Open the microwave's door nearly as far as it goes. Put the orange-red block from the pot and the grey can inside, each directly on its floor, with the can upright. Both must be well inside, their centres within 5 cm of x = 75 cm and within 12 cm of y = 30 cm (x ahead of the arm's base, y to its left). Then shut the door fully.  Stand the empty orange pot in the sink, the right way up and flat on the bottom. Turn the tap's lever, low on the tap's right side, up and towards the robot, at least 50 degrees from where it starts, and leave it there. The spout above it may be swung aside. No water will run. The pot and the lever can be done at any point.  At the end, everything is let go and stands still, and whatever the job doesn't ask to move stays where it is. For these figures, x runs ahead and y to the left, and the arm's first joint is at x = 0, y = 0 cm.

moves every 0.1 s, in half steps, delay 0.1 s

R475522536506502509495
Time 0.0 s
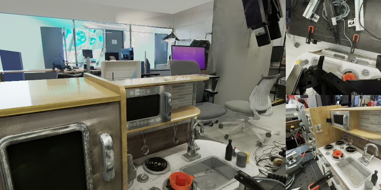C512 R574494355533594493429521433088e645413285

R449544572511504517495
R429566603515508522492
R425578620516510524500
R424582627518510523493
R423582630518510523500
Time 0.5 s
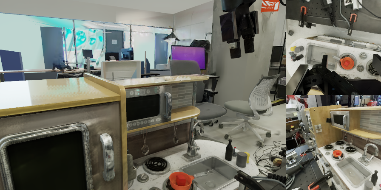C512 R564502368521598500425516436078e640412291

R420578629520510524491
R417574628520510524495
R415570628520510524492
R414570629519510525500
R412570632519510525492
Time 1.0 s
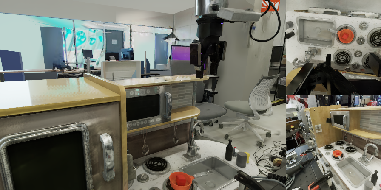C512 R549517390504599511419510442066e632413306

R412572632519510525495
R411574634519510525492
R409574635519510525500
R434554599513508516500
R458532562508506510500
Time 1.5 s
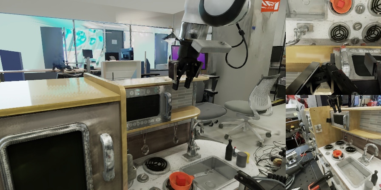C512 R534530412489597523415503447055e623419323

R477510533504504505500
R488494518
R494488513
R496492510
R499496507
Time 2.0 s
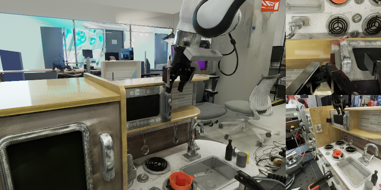C512 R530533417486596525414501449055e619422329

R500500504
hold
hold
R494518513500500500494
R486534525500500500494
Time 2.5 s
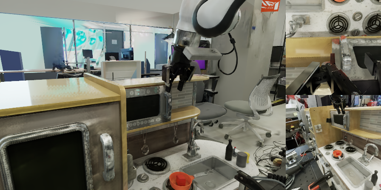C512 R530532418486596526414501449054e619422330

R481548533500500500491
R474558538500500500495
R475560536500500500493
R476556531
R480538521
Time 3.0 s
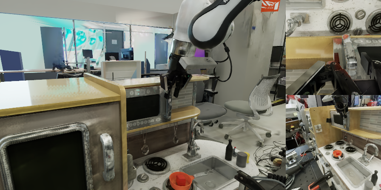C512 R529540423487596526414502449041e616426335

R486520514
R490506508
R493498505
R494498502
hold
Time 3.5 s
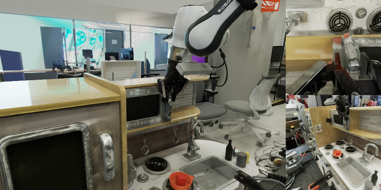C512 R527544425486596526414501449040e614429339

hold
hold
hold
hold
hold
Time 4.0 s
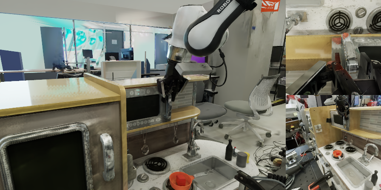C512 R526544425486596526414501449040e613429338

R500500500500500500460
R500500500500500500460
R500500500500500500464
R500500500500500500474
R502500499500500500481
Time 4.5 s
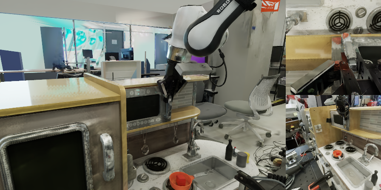C512 R526544425486596526414501449019e613429338

R502500499500500500481
R502500499500500500481
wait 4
R506500487500504500490
R512500476500510500490
R516500459500518500490
R523500444500522500490
R527500422498528501490
R530500408498532501490
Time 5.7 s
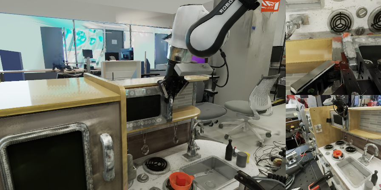C512 R528544422489595528410502457020e613427335

R529500394498536501490
R527500384498538501490
R520500376498540501490
R514498372498542501490
R507498370498542501490
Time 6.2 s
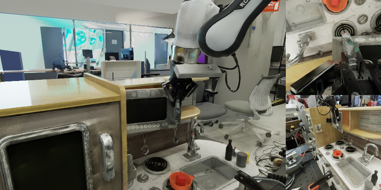C512 R532544408496595530403503478019e615423327

R498498371499540503490
R491498374499538503490
R484498379499536503490
R479498388499534503490
R476498396499530503490
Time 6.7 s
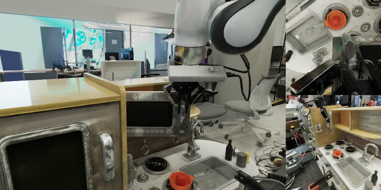C512 R533544389504595530400503505019e617419319

R472498408499526503490
R471498417499522503490
R471498428499518503490
R470498436499514503490
R471498443499512503490
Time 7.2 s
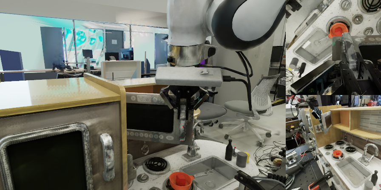C512 R531544376509595529403502524019e616418315

R472500446499512503490
R476500460496508501490
R480500471
R484500481
R485500484
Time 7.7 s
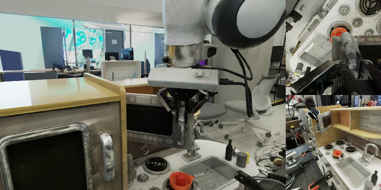C512 R529544370511595529405501530019e615418313

R485500484
R486500486
R487500490
R489498494
R491498499
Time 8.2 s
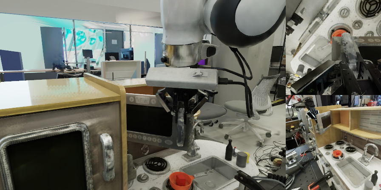C512 R528544368511596528405502531020e615418313

R493498503
R493498505
R493498505
R493498505
R493498505
R493498505
R493498505
R493498505
R493498505
R493498505501498502524
R493498505501498502524
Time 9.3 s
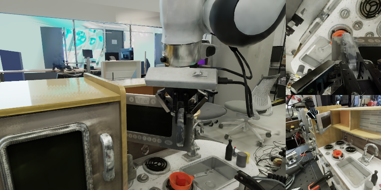C512 R528544368511596527405502531019e615418313

R493498505501498502523
R504502505500498500514
R512504504500500500505
R517504504
R516504502
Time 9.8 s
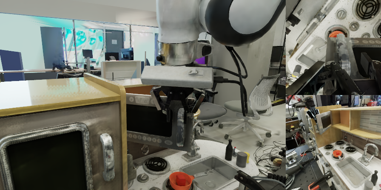C512 R525544368510596527404501529043e614419314

R515502500
R513502499
R510500498
R508498499
R506494500
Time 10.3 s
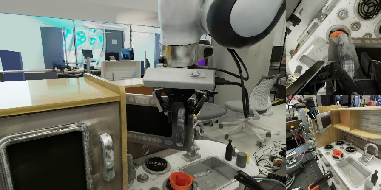C512 R527545368510596527405502530043e615418313

R502450495504494499500
R500406489506490498500
R502370488507484497500
R507350486509484494500
R532382526514486492500
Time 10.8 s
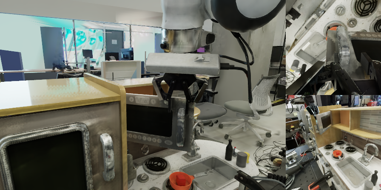C512 R526534369507595530403500524043e619416311

R554422567518490491500
R573472602522490491500
R588508629526490490500
R578544626525472492500
R563566615521454494500
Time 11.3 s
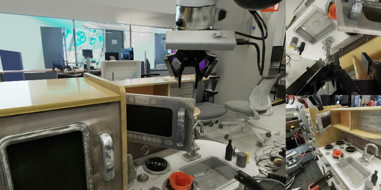C512 R536522383507590543401500516043e628414306

R540586583516438496500
R520598556509430496500
R503604533505424496500
R492606523501422497500
R484608519500420496500
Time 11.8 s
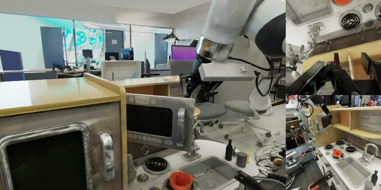C512 R544537397489586550403501476043e627415314

R482610520499420496500
R479604523500426496500
R479584528501446497500
R474580532501452497500
R469564532500462500500
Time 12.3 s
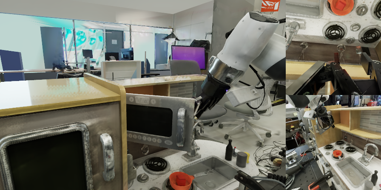C512 R545553396469587539424503435043e621421329

R466574533499452503500
R466588533497442503500
R465608536495432504500
R464624538494428507500
R458640536494428507500
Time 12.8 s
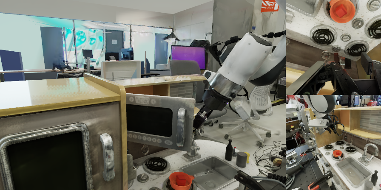C512 R544566398460588527452505412043e622433347

R452650532494430507500
R448654527497438508500
R448652525497444508500
R451650524499448507500
R456650524500450504500
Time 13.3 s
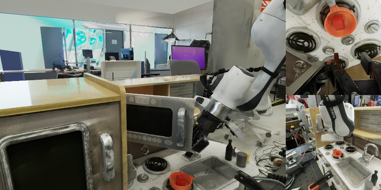C512 R541590399452588506491502400043e624457368

R465614525501464504500
R470576523501478502500
R476542520503488501500
R483520522504494500500
R489512522
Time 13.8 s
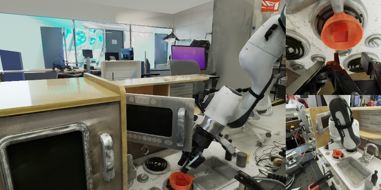C512 R537605400450586496508500400043e619477374

R492512518
R494514513
R496514506
R497510503
R498506501
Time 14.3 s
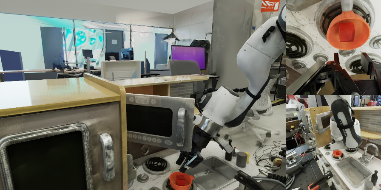C512 R536606402450587497511502401043e618479374

hold
hold
R503496501
R502496499
R502496499
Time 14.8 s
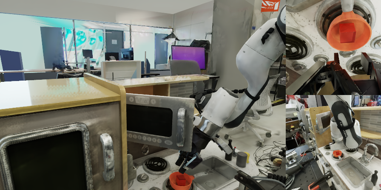C512 R536607402450587497510502400043e617480374

R502496499
R502496499
R502496499
R502496499
R504514499500494500500
R504532499500490500500
R502548499500486500500
R498562501500486500500
R493566499501488502500
R491564499501490502500
R489560500501492504500
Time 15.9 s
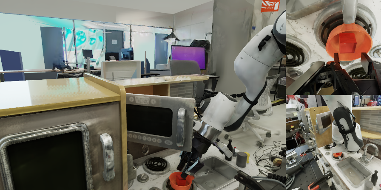C512 R538613402452587494514501401043e616485374

R492556501501494504500
R493542503
R493528503
R491518504
R491510504
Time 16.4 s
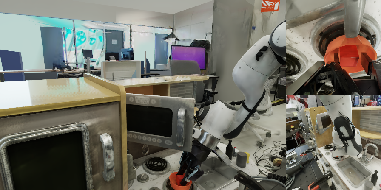C512 R538620401452587493516501401043e615492374

R493508503
R492510501
R494510500
R496508500
R496504500
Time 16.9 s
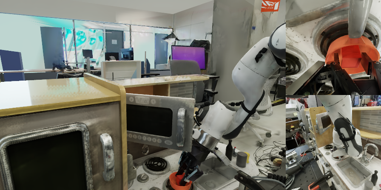C512 R537621402451587493518502402043e615494374

hold
hold
hold
hold
hold
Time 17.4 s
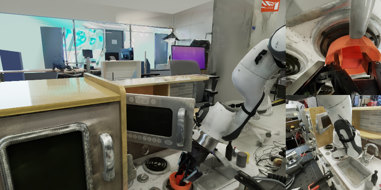C512 R537622402450587493517502402043e615495374

hold
R502498499499500498460
R502498499499500498460
R502498499500500500462
R500498500500500500470
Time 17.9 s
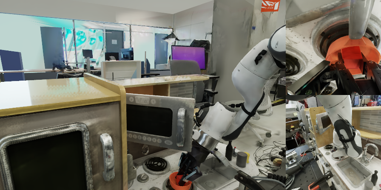C512 R537622402451587493518502402030e614495374

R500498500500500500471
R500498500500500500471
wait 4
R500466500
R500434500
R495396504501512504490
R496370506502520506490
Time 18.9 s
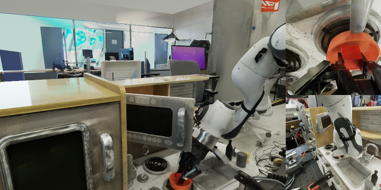C512 R535616403449586493517502402030e616490374

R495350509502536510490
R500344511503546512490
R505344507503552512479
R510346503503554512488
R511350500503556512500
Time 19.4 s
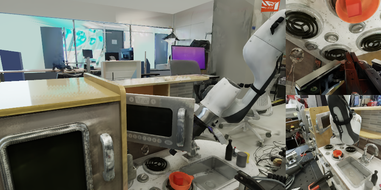C512 R529590408440580505495502400003e625472374

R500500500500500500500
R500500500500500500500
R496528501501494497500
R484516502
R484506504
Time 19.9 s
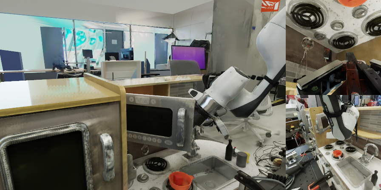C512 R529581408438578512484502401000e634463373

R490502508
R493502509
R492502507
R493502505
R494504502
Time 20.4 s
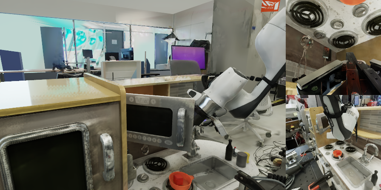C512 R528581409438577512484502401000e633464374

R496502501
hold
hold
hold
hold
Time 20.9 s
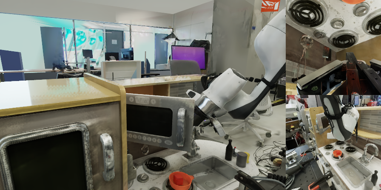C512 R527581409437577512484502401000e632465374

hold
R507534491500486494514
R513568484501472487514
R513598480502464482525
R506612478501458480516
R502618478501456480528
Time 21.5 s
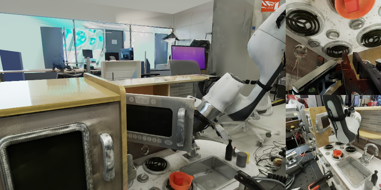C512 R531590407442581504497502400018e624469373

R504624479501454480520
R505596485501468487511
R506566493501480493500
R509538501499492496500
R516520507
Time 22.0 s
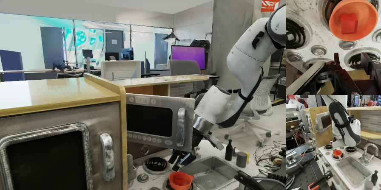C512 R529605402449586493518503402043e608482371

R518512508
R515512505
R511510500
R507508497
R503504497
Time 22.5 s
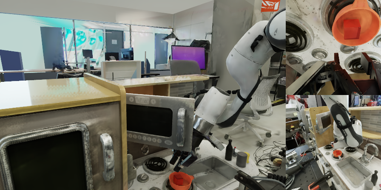C512 R531607404451587492520503402043e608484371

hold
hold
R497496499
hold
hold
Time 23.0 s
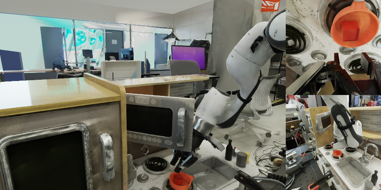C512 R532607403451587492519502402043e608485371

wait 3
R513514495
R524528490
R522544491
R517556495
R510560498
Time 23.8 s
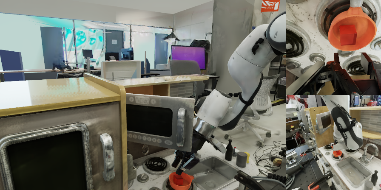C512 R534610402450586490519500402043e609487372

R501558502
R492554507507500501500
R489552511507500501500
R491546510506500500500
R493546505e505538502
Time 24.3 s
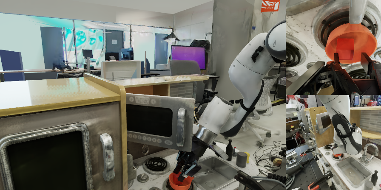C512 R535616402450586490520500402043e610492373

R497544497e505534502
R500542494
R501540491
R499528496
R495512504
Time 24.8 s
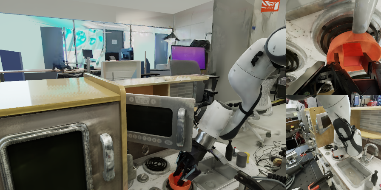C512 R535622401451587490520500402043e611496373

R496496510
R496490512
R499490509
R503492501
R503494497
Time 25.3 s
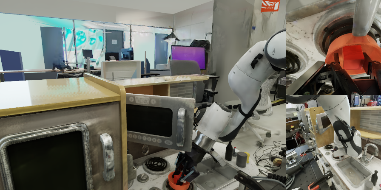C512 R534622403450586492519502402043e611498373

R503496497
R503496497
R503496497
R503496497
R505496496
R504498494
R504498494
R503500497
hold
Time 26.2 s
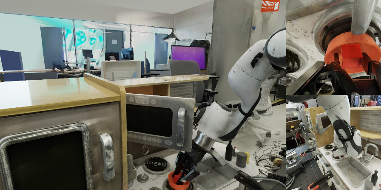C512 R534622402451587492520502402043e611497373

hold
hold
hold
R501502502500502500460
R501502502500502500460
R501502502500500500462
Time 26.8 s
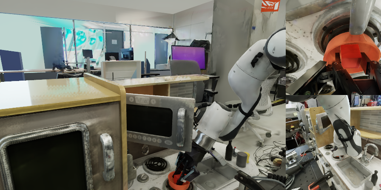C512 R534622402451587492519502402034e611497373

R501500502501500502470
R501500502501500502471
R501500502501500502471
hold
hold
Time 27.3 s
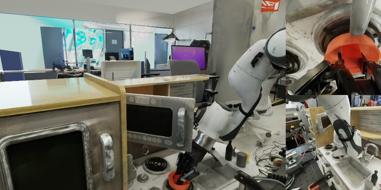C512 R535622402451587492519502402030e611497373

hold
hold
R497468499
R497436499
R494398502501510504490
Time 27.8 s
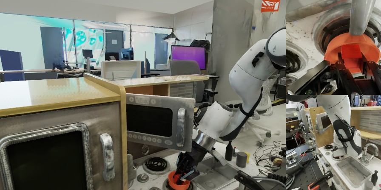C512 R534621402450586492519502402030e612494373

R494370507502520506490
R494348511502534510490
R497338510499546513490
R501336508498552516490
R506338504498556516490
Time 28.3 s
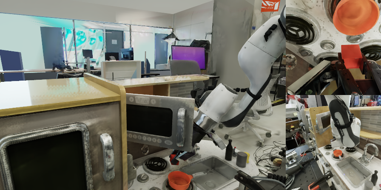C512 R529597406443582502504506400030e622476374

R508342503497558514490
R506346504495558515490
R485362510496558517490e612434473
R463376521498556518490e585462481
R436416528498550516490
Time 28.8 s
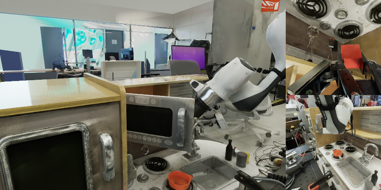C512 R526568408437574524471506405030e643458372

R413448535498542516490
R393476540496536517490
R381492543495532519490
R382502549494524517490
R384506555493518516490
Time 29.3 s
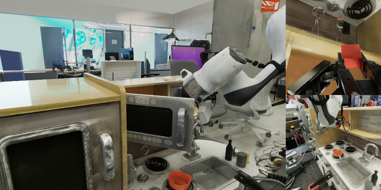C512 R513559411440569540451508413030e645459372

R392508558493514514490
R399508560492512512490
R408512556492508507490
R412516554493506505490
R431522549493506505490
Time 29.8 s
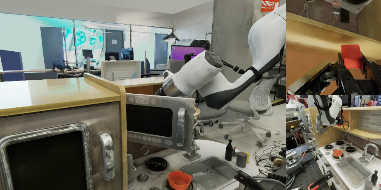C512 R496559415439567543447505416030e635467375

R448528542493504505490
R467526537493504505490
R479522534493504505490
R484514530493504505490
R485510527495504504490
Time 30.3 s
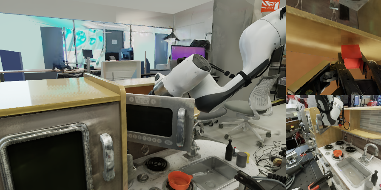C512 R490562418439567543446505416030e629472375

R485508523495504504490
R485508523495504504490
R487506520495504504490
R488502518495502504490
R493498514
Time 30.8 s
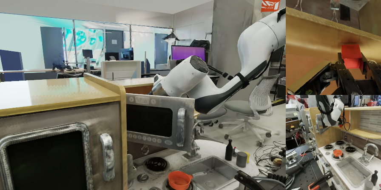C512 R489563420440567543445504417030e627473375

R497498510
R501498504
hold
R503500497
R503500497
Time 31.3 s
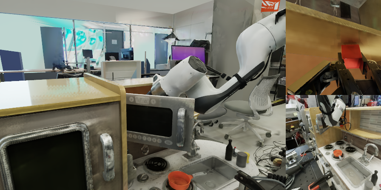C512 R488563421439567542444502417030e626474376

hold
hold
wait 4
R503500497500500500518
R504500499500500500518
R502500499500500500518
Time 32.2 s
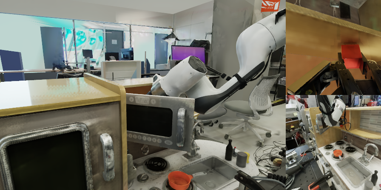C512 R488563421439567542445502417033e626474376

R503498501500500500510
hold
hold
hold
hold
hold
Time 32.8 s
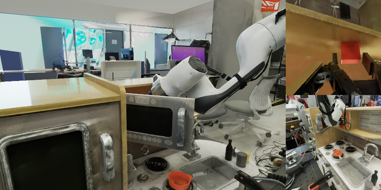C512 R488563421439567542445502417048e627474376

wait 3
R515486490
R529474482
R544462476502498499500
R554454474
R582460478501502497500
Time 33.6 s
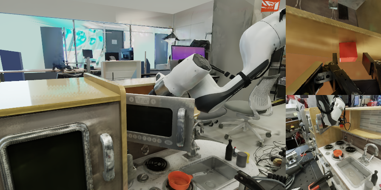C512 R491561419438567541446501416048e631472375

R607470481501506497500
R633484488500510496500
R650492492500512494500
R657496494500514494504
R657496494500514494500
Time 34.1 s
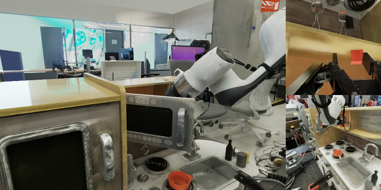C512 R512559417441570541443500418048e645462373

R652494493500514494506
R648492493500514494500
R601486494503510497500
R555480498504506499500
R514476499506504500500
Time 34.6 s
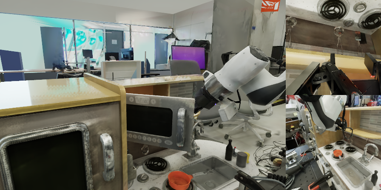C512 R539562416448574542437500422055e660454367

R490476502507502501500
R484474504507502501500
R487478510507502501500
R491482510507502501500
R494488511
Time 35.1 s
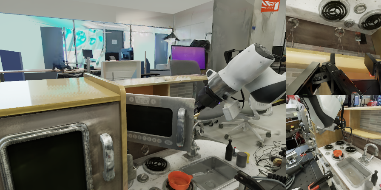C512 R540560415448574543437501422055e661451365

R497494510
R499500507
R499502507
R500504504
R499504503
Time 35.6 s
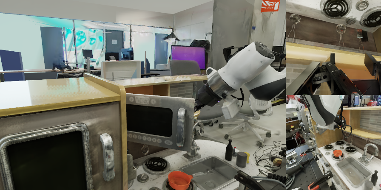C512 R540558415448573545436503423055e660449364

R497504503
R496504501
R496504501
R497504499
R497504499
R497504499
R497504499
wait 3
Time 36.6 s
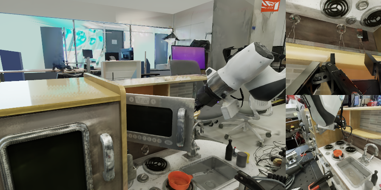C512 R539559416448573545436502423055e660450365

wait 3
R505508502497504499500e498500501
R518530508490514497500e491502504
R537562518481532497500e480504508
R562596525473552496500e466508511
R585624531465570494500e454508514
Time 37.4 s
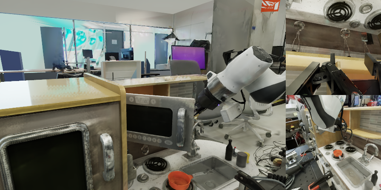C512 R543564418453575546430500428055e658451366

R611640535462586491500e443510514
R637644540466600490500e434508513
R661638543474610489500e431506510
R682624546484616487500e428502507
R696602545493618488500e428498503
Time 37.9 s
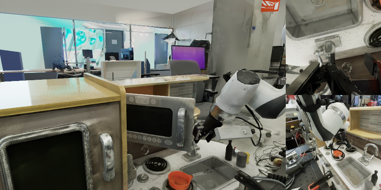C512 R571595428491587548401497486055e648454369

R701574545503616486500e430494498
R695544541514608486500e432490492
R680520536519598488500e440488489
R656502524522584489500e448486488
R626494512520568492500e459486488
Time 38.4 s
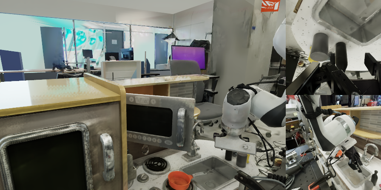C512 R605606438527584548411503545055e638456370

R587492498513548495500e472488490
R551496486506530498500e484490493
R527500476499518498500
R518502474497512499500
R514504471496508500500
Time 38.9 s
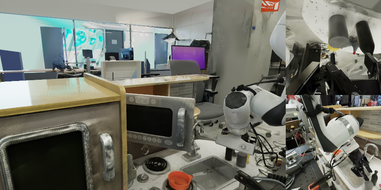C512 R617605442540578548423500564055e633455369

R514506471495508498500
R514506471495508498500
R510506472495506498500
R507504476
R504500483
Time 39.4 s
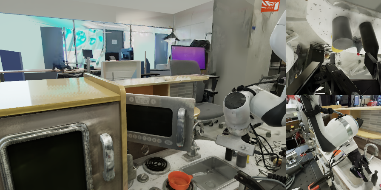C512 R618605440542579546425501567055e633455369

R503496492
R502494499
R501496502
hold
hold
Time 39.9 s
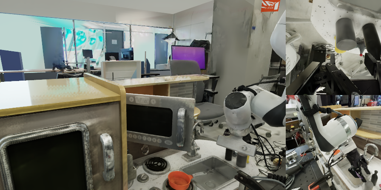C512 R619605439542579545426502567055e633454369

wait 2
R503520503
R507538506
R508556510
R508572514
R503578523
R498580529
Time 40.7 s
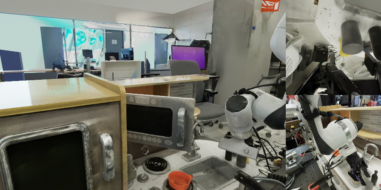C512 R622610438544579543426504568055e633457370

R497578529504496505500e516576535
R495574530504498505500e519574531
R500580522
R507594512
R510592504
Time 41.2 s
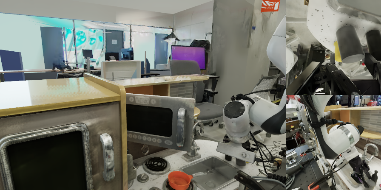C512 R621615441544578545425504566055e633463373

R506570509
R498544518504500505500
R493526520507498506500
R490518519507498506500
R491518516504500505500
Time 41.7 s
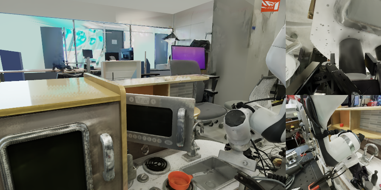C512 R623623440544579543426505567055e634470375

R494518511
R496516506
R497512503
R498506501
hold
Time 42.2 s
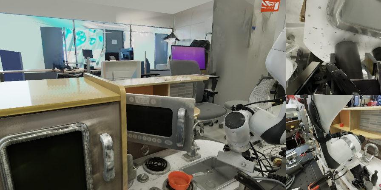C512 R622625442542579544426502567055e635472376

R497496499
R499494498
R501494497
R501496497
R501496497
R501496497
R501496497
R501496497
R501496497500498500460
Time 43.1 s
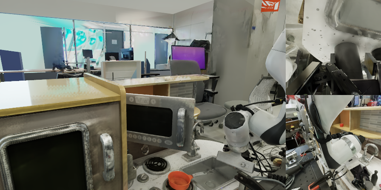C512 R622626442542579544426502567055e635473376

R501496497500500500460
R501496497500500500460
R501496497500500500460
R501496497500500500460
R501496497500500500460
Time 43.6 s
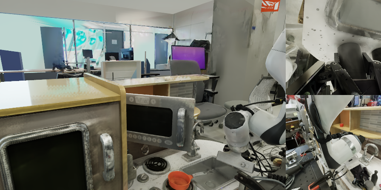C512 R622626442542579544426502567043e635473376

R502496499
R502496499
hold
hold
R502466499
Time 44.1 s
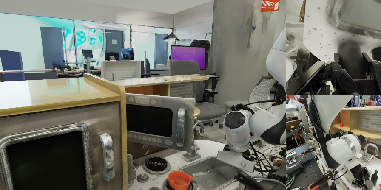C512 R622625442542579544426502567043e635471376

R502430499
R499398498500498500490
R495378493
R468374480496486501490
R444378468492476501490
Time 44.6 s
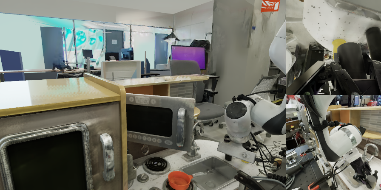C512 R621612444542578547424501565043e635462372

R415396454492462501490
R393410448490452502490e499418449
R379420445492444501490e493430451
R372426448494438500490
R371426452494436500490
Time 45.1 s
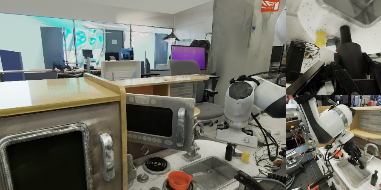C512 R600593435525580554408501540043e634445363

R371426457496436500490
R367424463497434499490
R364424466499434498490
R361424469500432500490
R359424474502432499490
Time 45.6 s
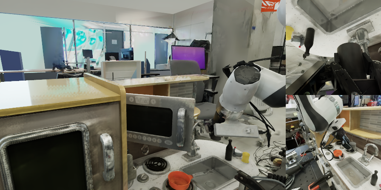C512 R578582427504582558400501505043e631437356

R356426480503430501490
R355428487504430500490
R350428495505430502490
R344430502508430503490
R341432505508430503490
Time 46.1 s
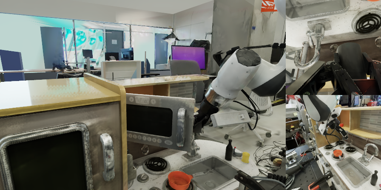C512 R550568419477581553409501458043e628434352

R340436508508432503490
R348454519506446504490
R358476533504460505490
R371498545501478504490
R381514552500488504490
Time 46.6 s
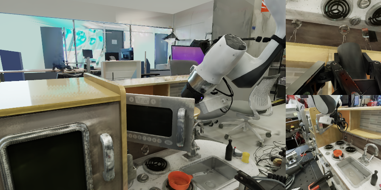C512 R529558419461579547426503433043e623436352

R387520556500494504490
R390522559
R397524560500500504490
R402526563
R423530556
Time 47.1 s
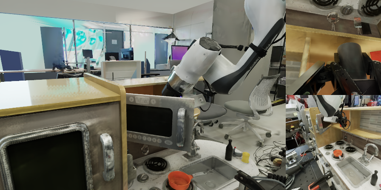C512 R512559424458579545428502431043e615444356

R444534548
R464530538
R475522534
R481514529
R482510526
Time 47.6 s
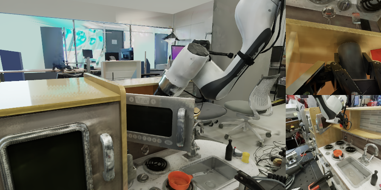C512 R505563428458579545428501431043e611450359

R484508526
R484508524
R487510520
R488510513
R494506507
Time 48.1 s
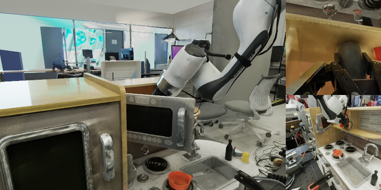C512 R504563430458578546428501431043e611452360

R498502505
R500500500
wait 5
R501500502500500500514
R501500502500500500512
R501500502500500500512
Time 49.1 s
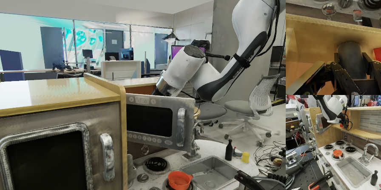C512 R503564430458578546428501431046e610452360

R501500502500500500505
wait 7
R515488488
R528476474500498500500
R544464459
R562450445500496500500
R593442435497500497500
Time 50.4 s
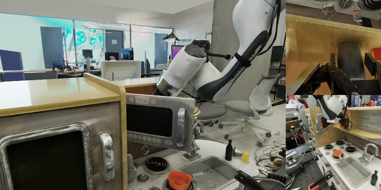C512 R504562428458578546428502431055e612449359

R618438429491504495500
R640440425488510492500
R653442420486514491500
R621456430488510492500
R586468440493506492500
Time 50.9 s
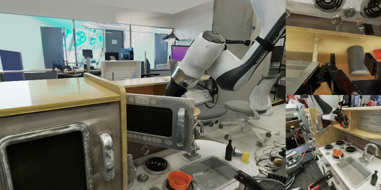C512 R520555422462581545425501434055e618438352

R552480453496502495500
R532488461
R524492469
R522494474
R519492477
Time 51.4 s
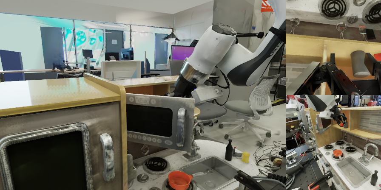C512 R526553418465582545423502436055e621432347

R513492484
R507492491
R500496496
hold
R494502500
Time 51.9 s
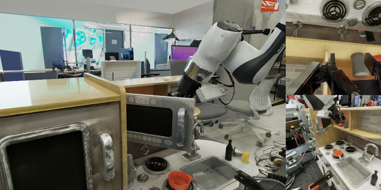C512 R529551416466583544423502436055e622430344

R494504500
R494504502
R496504501
R497504503
R497504503
R496504501
R496504501
R494504502
R495502504
R495502504
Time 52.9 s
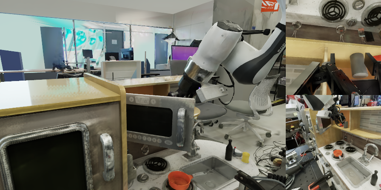C512 R529551415466583544423502436055e623430344

R495500504
R497498503
R497498503
hold
hold
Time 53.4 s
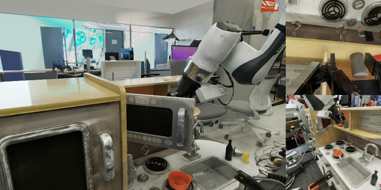C512 R528551416465583544423502436055e623430345

hold
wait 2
R504468479495508498492
R507462476492510497492
R519432451488518492495
R534442454493516488500
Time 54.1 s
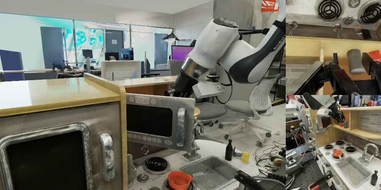C512 R525547415465584541421496439046e624428342

R548420436491524482493
R558402423487530479493
R557388406484536476487
R559380393485538474492
R534406379488540475484
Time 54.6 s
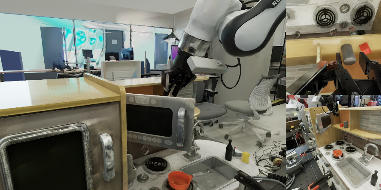C512 R525532405474590535413493451034e627420329

R509434372489540478490
R479468373491542482484
R457490375489542487491
R436502383489542489485
R427508393490542491492
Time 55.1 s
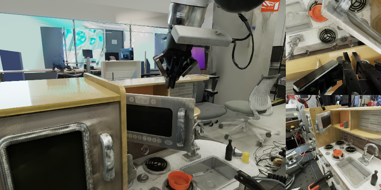C512 R520522381489595530404498471010e625415313

R439542423493534492491
R455574451493526494500
R479602485496518495500
R495618504498512494500
R508606525502506495500
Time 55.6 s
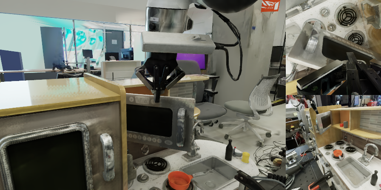C512 R510531367496596527401499486000e620419322

R510588537508500499500
R518552555513494501500
R525524568516490502500
R531506578518486502500
R537498587520482501500
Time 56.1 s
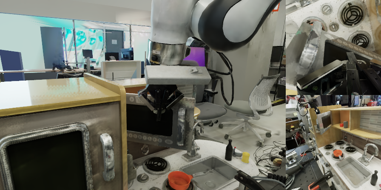C512 R512544375495596528402500482000e617425333

R538498595522480500500
R537498597522478502500
R528500598522478502500
R522502599520478503500
R512502596520476503500
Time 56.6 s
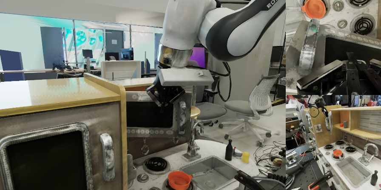C512 R516543393488592537405499470000e620425336

R502502598519476503500
R492502594516478502500
R484502590516480502500
R480502579514482503500
R477502572514484503500
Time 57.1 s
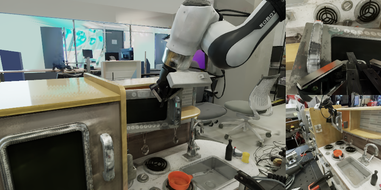C512 R516543409480588543410500457000e621429342

R478502558512486504500
R479502551510488503500
R482502542509490501500
R482502537507492501500
R485502534506494500500
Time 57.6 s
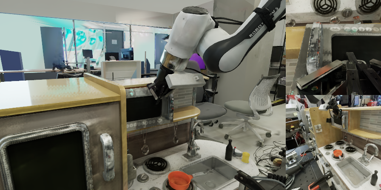C512 R513543418474586545413500451000e621433348

R485502532506496500500
R490502523506498500500
R492500523506498500500
R492496523506498500500
R492496523506498500500
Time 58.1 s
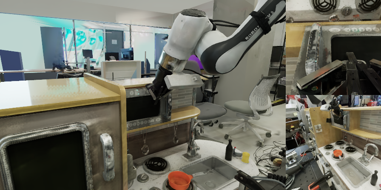C512 R512544420474585545414500449000e620434350

R492496523506500500500
R492496523506500500500
R506496498504498500500
R518494476504496499500
R537498453501494497514
R557502432498492494500
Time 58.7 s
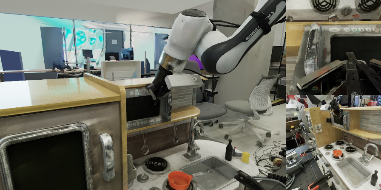C512 R512544420472585545415500448002e621434349

R590518430494490491520
R619530436493486488511
R638542445492484486531
R646550451490484487523
R610534458492488490521
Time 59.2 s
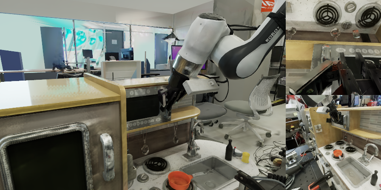C512 R524550412471588538420499440028e626431348

R572516465494494491513
R539498469500498494505
R520490470501500493500
R518488474
R521490477502502495500
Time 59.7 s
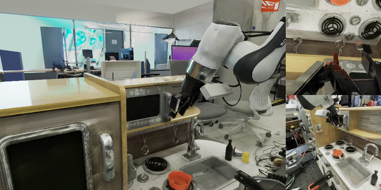C512 R533554410471590534423499436045e631430347

R521492483502504495500
R518494491
R510494498
R505498502
R501502504
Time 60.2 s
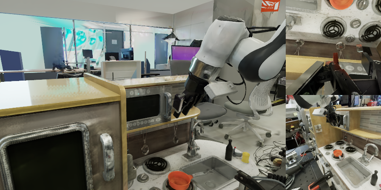C512 R536553407473590535423501437045e631427344

R499504503
R496506501
R494504502
R494504502
R495502504
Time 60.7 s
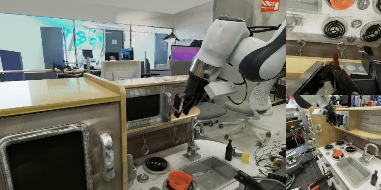C512 R536553407474590535422501438045e631427343

R495502504
R495502504
R495502504
R495502504e501504508
R495504504499496498500e499506509
R497510503499494498500e498508512
R496516501497490497500e496510512
R498520501497486493500e493510514
R499526503494484491500e491512514
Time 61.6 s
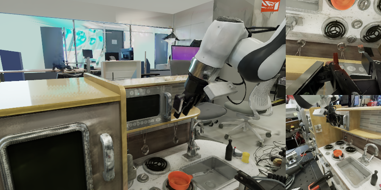C512 R536554407474590535423502437045e630427344

R501528502496482491500e489514515
R501534502496480489500e484514515
R503538501495476487500e483516516
R505542502492474486500e481518516
R505546502492472486500e479520517
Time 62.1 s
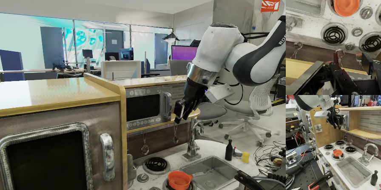C512 R536560407477593530430506428045e628429346

R507548501492470486500e477520518
R509552501492468486500e475522519
R509556501492466486500e472524517
R512558502492464486500e471526518
R513560501492464486500e468526517
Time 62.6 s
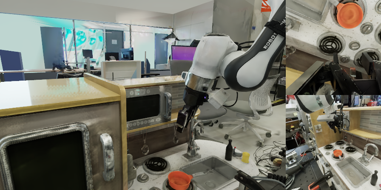C512 R538569407481596522445508417045e623433349

R515560500492462486500e467526515
R517562500492462486500e465528514
R520562501492460486500e464528512
R520560501493460488500e463528510
R522560500491460488500e463528510
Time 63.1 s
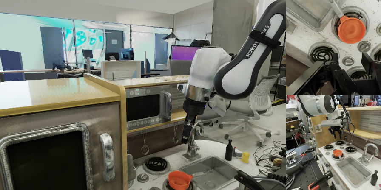C512 R541580406486598513466508406045e617437351

R522558502491460488500e462528508
R524556501494462490500e464528506
R525554503494462491500e464528506
R525552503494462491500e465528503
R525550503493464494500e465526503
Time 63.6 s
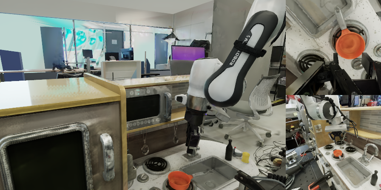C512 R546590406491599506490505401045e610442352

R526546505495466493500e467526503
R524544506496468495500e468524502
R524540506496470495500e470524501
R522536506496472495500e472522500
R522532506497474497500e476520499
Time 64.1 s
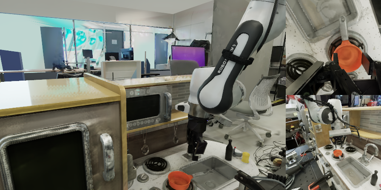C512 R550597406495600502510503401045e605445352

R519528505497476497500e478518500
R517524506497480497500e482516498
R517522504497482499500e485514500
R513518506497486499500e487512501
R512514504497490499500e492510501
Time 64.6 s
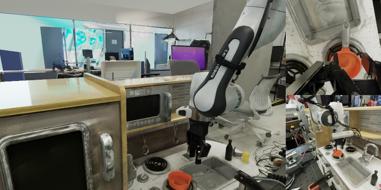C512 R552601406496600501523502403045e601448351

R510510503e496506501
R508508503
R507506501
R507506501
R507506501
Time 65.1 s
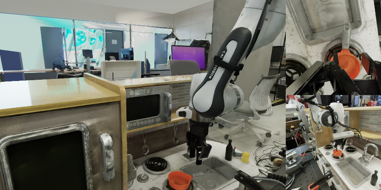C512 R553602406497600500526501404045e600449351

R504504500
hold
hold
hold
hold
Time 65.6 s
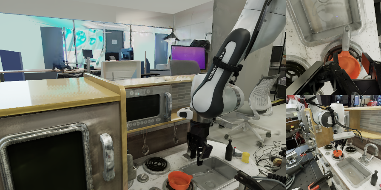C512 R554603406497600500527501404045e600449351

R500520500501504502500
R501540497
R501558497501506502495
R498568501503508501495
R495568504503508503500
R492566507503506503500
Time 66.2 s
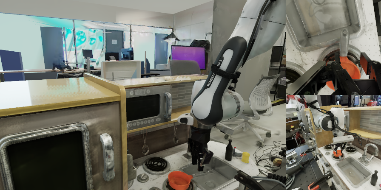C512 R555610405498600498525499403040e598453353

R490560508505506502500
R488554509506506504500
R488538509506506504500
R488522507504504505500
R488510507504504505500
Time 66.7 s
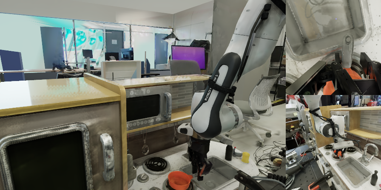C512 R556619405498600498524499403040e596461356

R487502505504504505500
R489500504504504505500
R490500502503504503500
R494500500
hold
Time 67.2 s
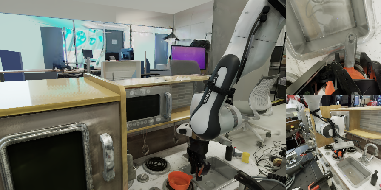C512 R554620406497600499523500403040e595462356

hold
hold
hold
hold
hold
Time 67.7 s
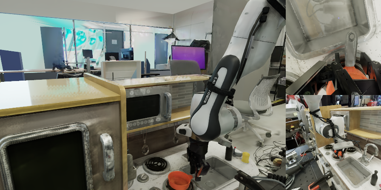C512 R554620406497600500522501402040e595463356

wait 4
R502498499500500500460
R501498497500500500460
R501498497500500500463
R502498499500498500473
R502498499500498500482
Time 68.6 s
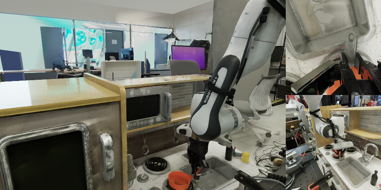C512 R554620406497600500522501402018e595462357

R502498499500500500482
R502498499500500500482
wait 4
R502476499
R504454500
R526448518500496500490
R550448534500490500490
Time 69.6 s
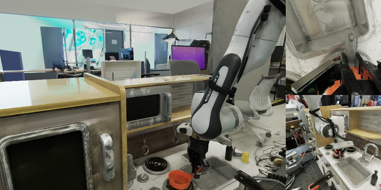C512 R554618406496600500522501402018e597461357

R575464548497486499490
R591480554497482499490
R594492557495480498490
R589496555495480498490
R582498555496480500490
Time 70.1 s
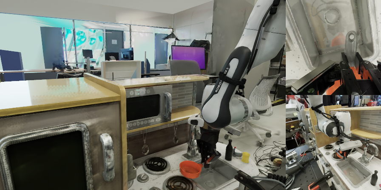C512 R569614417496600502529503404018e606457361

R577498558496480500490
R570510556496480500490
R563522555496480500490
R539546543496484500490
R518568529496488500490
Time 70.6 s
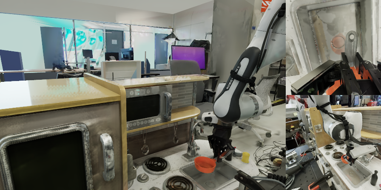C512 R585614426497600501538503407018e615458366

R499584520496492500490
R488592513496494500490
R485594517
R487594520
R490586523
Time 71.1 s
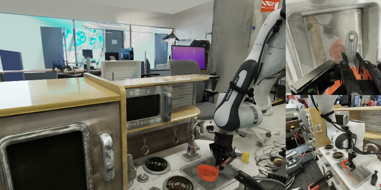C512 R588627426497600498540499408018e616468371

R490580523503494501490
R490568523503494501490
R492556523
R491548521
R493544520
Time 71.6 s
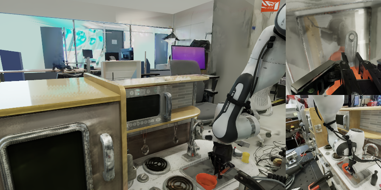C512 R587637427497600498540499408018e615477373

R493534520
R494526517
R494520517
R494518517
R495516515
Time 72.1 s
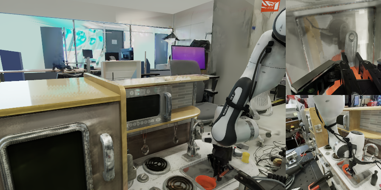C512 R587639427497600498540500408018e615480374

R495516515
R496516510
R497512508
R500508504
hold
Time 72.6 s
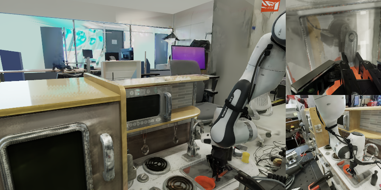C512 R587641429496600499542501409018e615482374

hold
R502496499
R501496497
R501496497
R501496497
R501496497
R501496497
R501496497
R501496497
R500496496500502500524
R500496496500502500524
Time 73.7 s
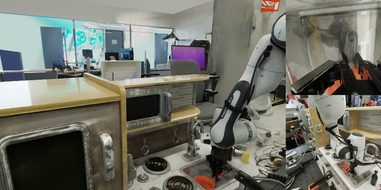C512 R586641429496600499542501409018e615483374

R500496496500500500524
R501496497500500500515
R503496497500500500506
R503496497
R503496497
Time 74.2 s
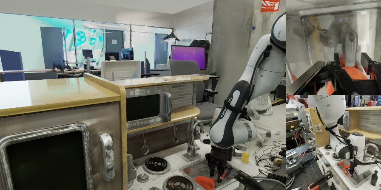C512 R586641429496600499542501409043e615483374

R501498497
hold
hold
hold
hold
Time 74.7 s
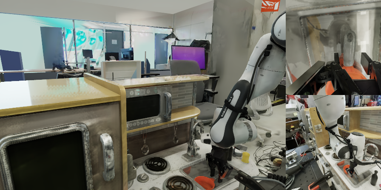C512 R587641429497600499542501409043e615482374

R500464500
R500428500
R500396500
R501376497
R508364499496514506492
R515362500494528511492
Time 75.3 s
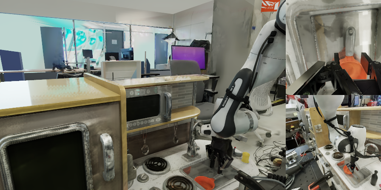C512 R586628431496600501542503409041e616472372

R523374508494546522484
R527390515492560529489
R532406520492568533480
R532418526493570535489
R523430541495572536481
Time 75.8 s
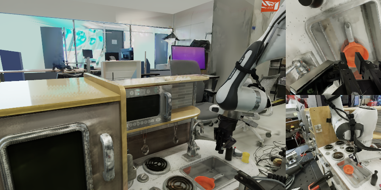C512 R590607435482598502511505401017e628456369

R512436558499574535490
R497458583503570533489
R482478602506564532500
R470498620507558529500
R461516634509554529500
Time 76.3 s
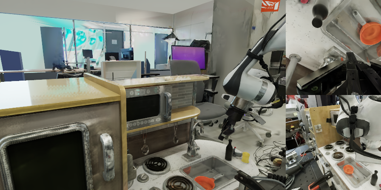C512 R593596446466593514469502405000e641453369

R468524610508538520500
R478524580506524515500
R487520555504516509500
R491510542503512507500
R493504537502510506500
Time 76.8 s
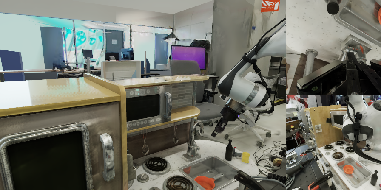C512 R590598457461590522454502411000e643460372

R494502535502508506500
R496504527502506506500
R498506518
R501506508
R501504502
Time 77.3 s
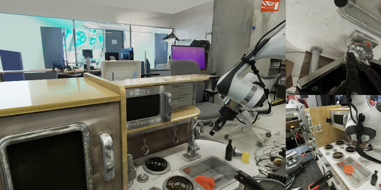C512 R589599461460588524450501413000e644463374

hold
hold
R499496498
hold
R503498497
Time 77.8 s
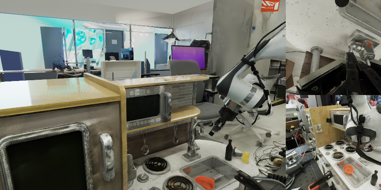C512 R589599461459588525450501414000e644464374

R503498497
R503498497
R503498497
R503498497
R493502509
R485504521
R475506534
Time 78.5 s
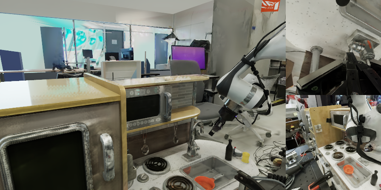C512 R588599462459588525451502413000e644464374

R468510543
R460514546500494506500
R458516547503490512500
R458518547502486516500
R458518547504484520500
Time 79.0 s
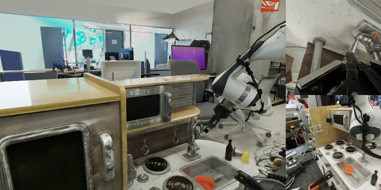C512 R583598468458587526453504412000e641467375

R455516544504482522500
R452512543505482524500
R448512538505482524500
R444510533505482524500
R458510525505488517500
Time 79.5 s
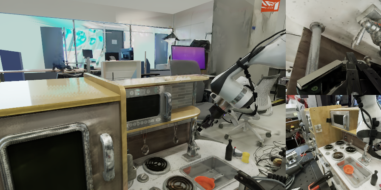C512 R575598474445580524464503407000e646477378

R472510517503492512500
R505520507499492509500
R532526498498490505500
R522544500498488505500
R503558503498486505500
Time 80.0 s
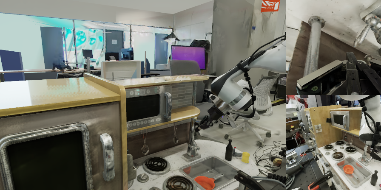C512 R575601476442578523468503405000e647482379

R489550504498488505500
R481536507498492505500
R483522507500496504500
R486510508
R488506507
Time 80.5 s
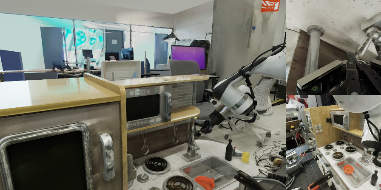C512 R576607475440578520472503404000e648488379

R489506504
R491506504
R494506500
R498504501
hold
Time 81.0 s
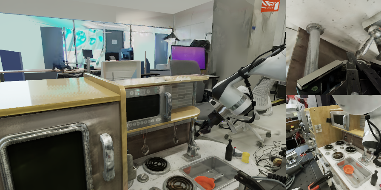C512 R575607476439577519473502404000e648489379

hold
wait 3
R491508499
R484520502
R476530505
R471536509
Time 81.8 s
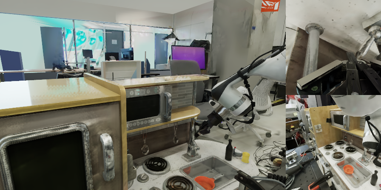C512 R574608476439577519473502404000e647491379

R472540511
R473542513
R485532512
R493522509
R499510496499494496500
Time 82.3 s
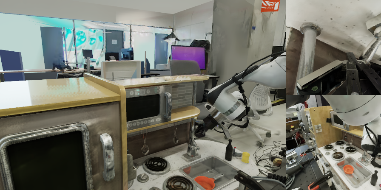C512 R568614477438576519473502404000e643497379

R503498486498488494500
R508488477498480494500
R514482471499472492500
R521480466498468490500
R526476464498468490500
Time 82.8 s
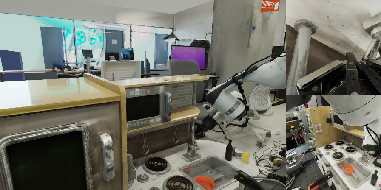C512 R567614475437577513483502402000e642497379

R529478460499470492500
R532480457499474492500
R535486454499474492500
R540490450498472490500
R535492458497478493500
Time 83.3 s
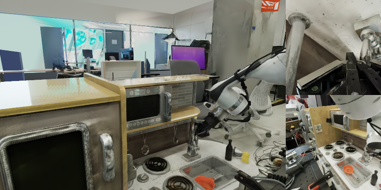C512 R570611470438578501502503400000e644494380

R528492467497486493500
R520492475498492494500
R517494478498496494500
R515494479498496494500
R516494481498496494500
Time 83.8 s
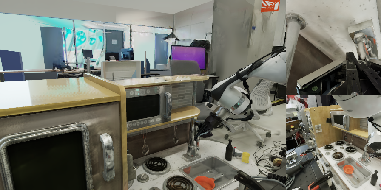C512 R572611468438579498506503400000e645493380

R514492481498498494500
R511494485
R506498487
R501500493
R497502499
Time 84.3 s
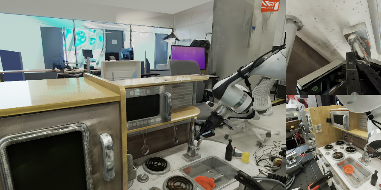C512 R574610466440580496508502400000e646490379

R496504501
R496504506
R496502506
R497502508
R497502508
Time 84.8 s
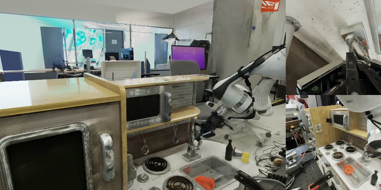C512 R574610465440580496508501400000e646489379

R497502508
R497502508
R496502506
R496502506
R495502504
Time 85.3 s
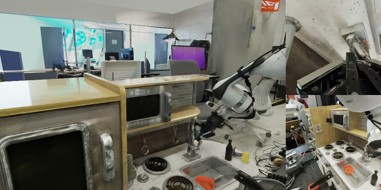C512 R574610465440580496507501400000e646489379

R497502503
R497502503
R500502504
R500502504
R499504503
R499504503
R498504501
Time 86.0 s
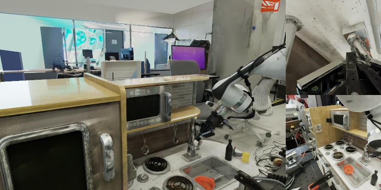C512 R574609466441580497507502400000e646489379

hold
hold
hold
hold
hold
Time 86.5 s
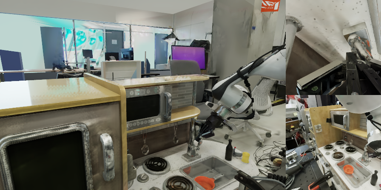C512 R574610466440580497507502400000e646489379

R510486503
R518474508
R535452507
R551432503
R558408477496504495514
R560392450494508491508
R550384409493518483519
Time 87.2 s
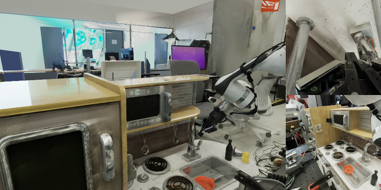C512 R579603471441581500504503400008e648484378

R543382380493526477510
R539384355493532473525
R544384340492534469515
R553386337491536467528
R563386339492538464520
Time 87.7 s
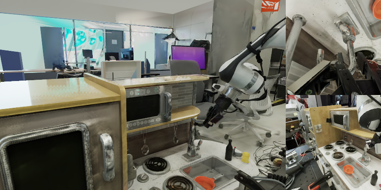C512 R581584458450587507489501401035e649458371

R558416376495528472511
R553444410498520479500
R544470442499512487500
R539490463500508494500
R532498472499506496500
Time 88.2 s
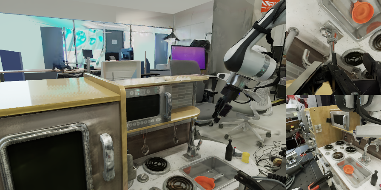C512 R585572443463592510478501403050e643438358

R525498477499506498500
R516496481
R507492486
R503492490
R499494496
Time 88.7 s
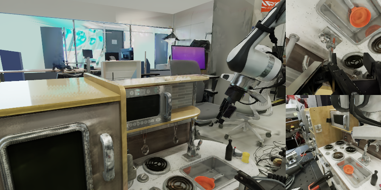C512 R588572440465593510474501403050e643436356

hold
R496502501
R497504503
R497504503
R499504503
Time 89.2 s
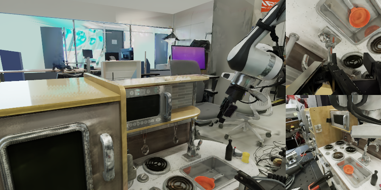C512 R588571440465593511475502403050e643435355

R499504503
R497504503
R497504503
R497504503
R497504503
R497504503
R498504505
R498502505
R499500507
R498500505
R500500504
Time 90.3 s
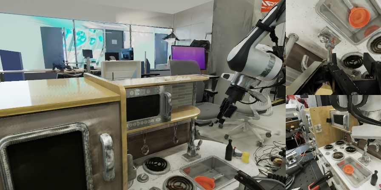C512 R588572440464593510475501403050e643435355

hold
hold
hold
hold
hold
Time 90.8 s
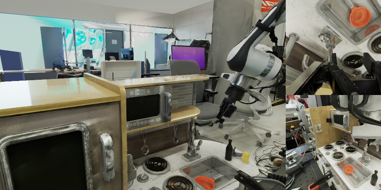C512 R588572440464593511475501403050e643435355

done
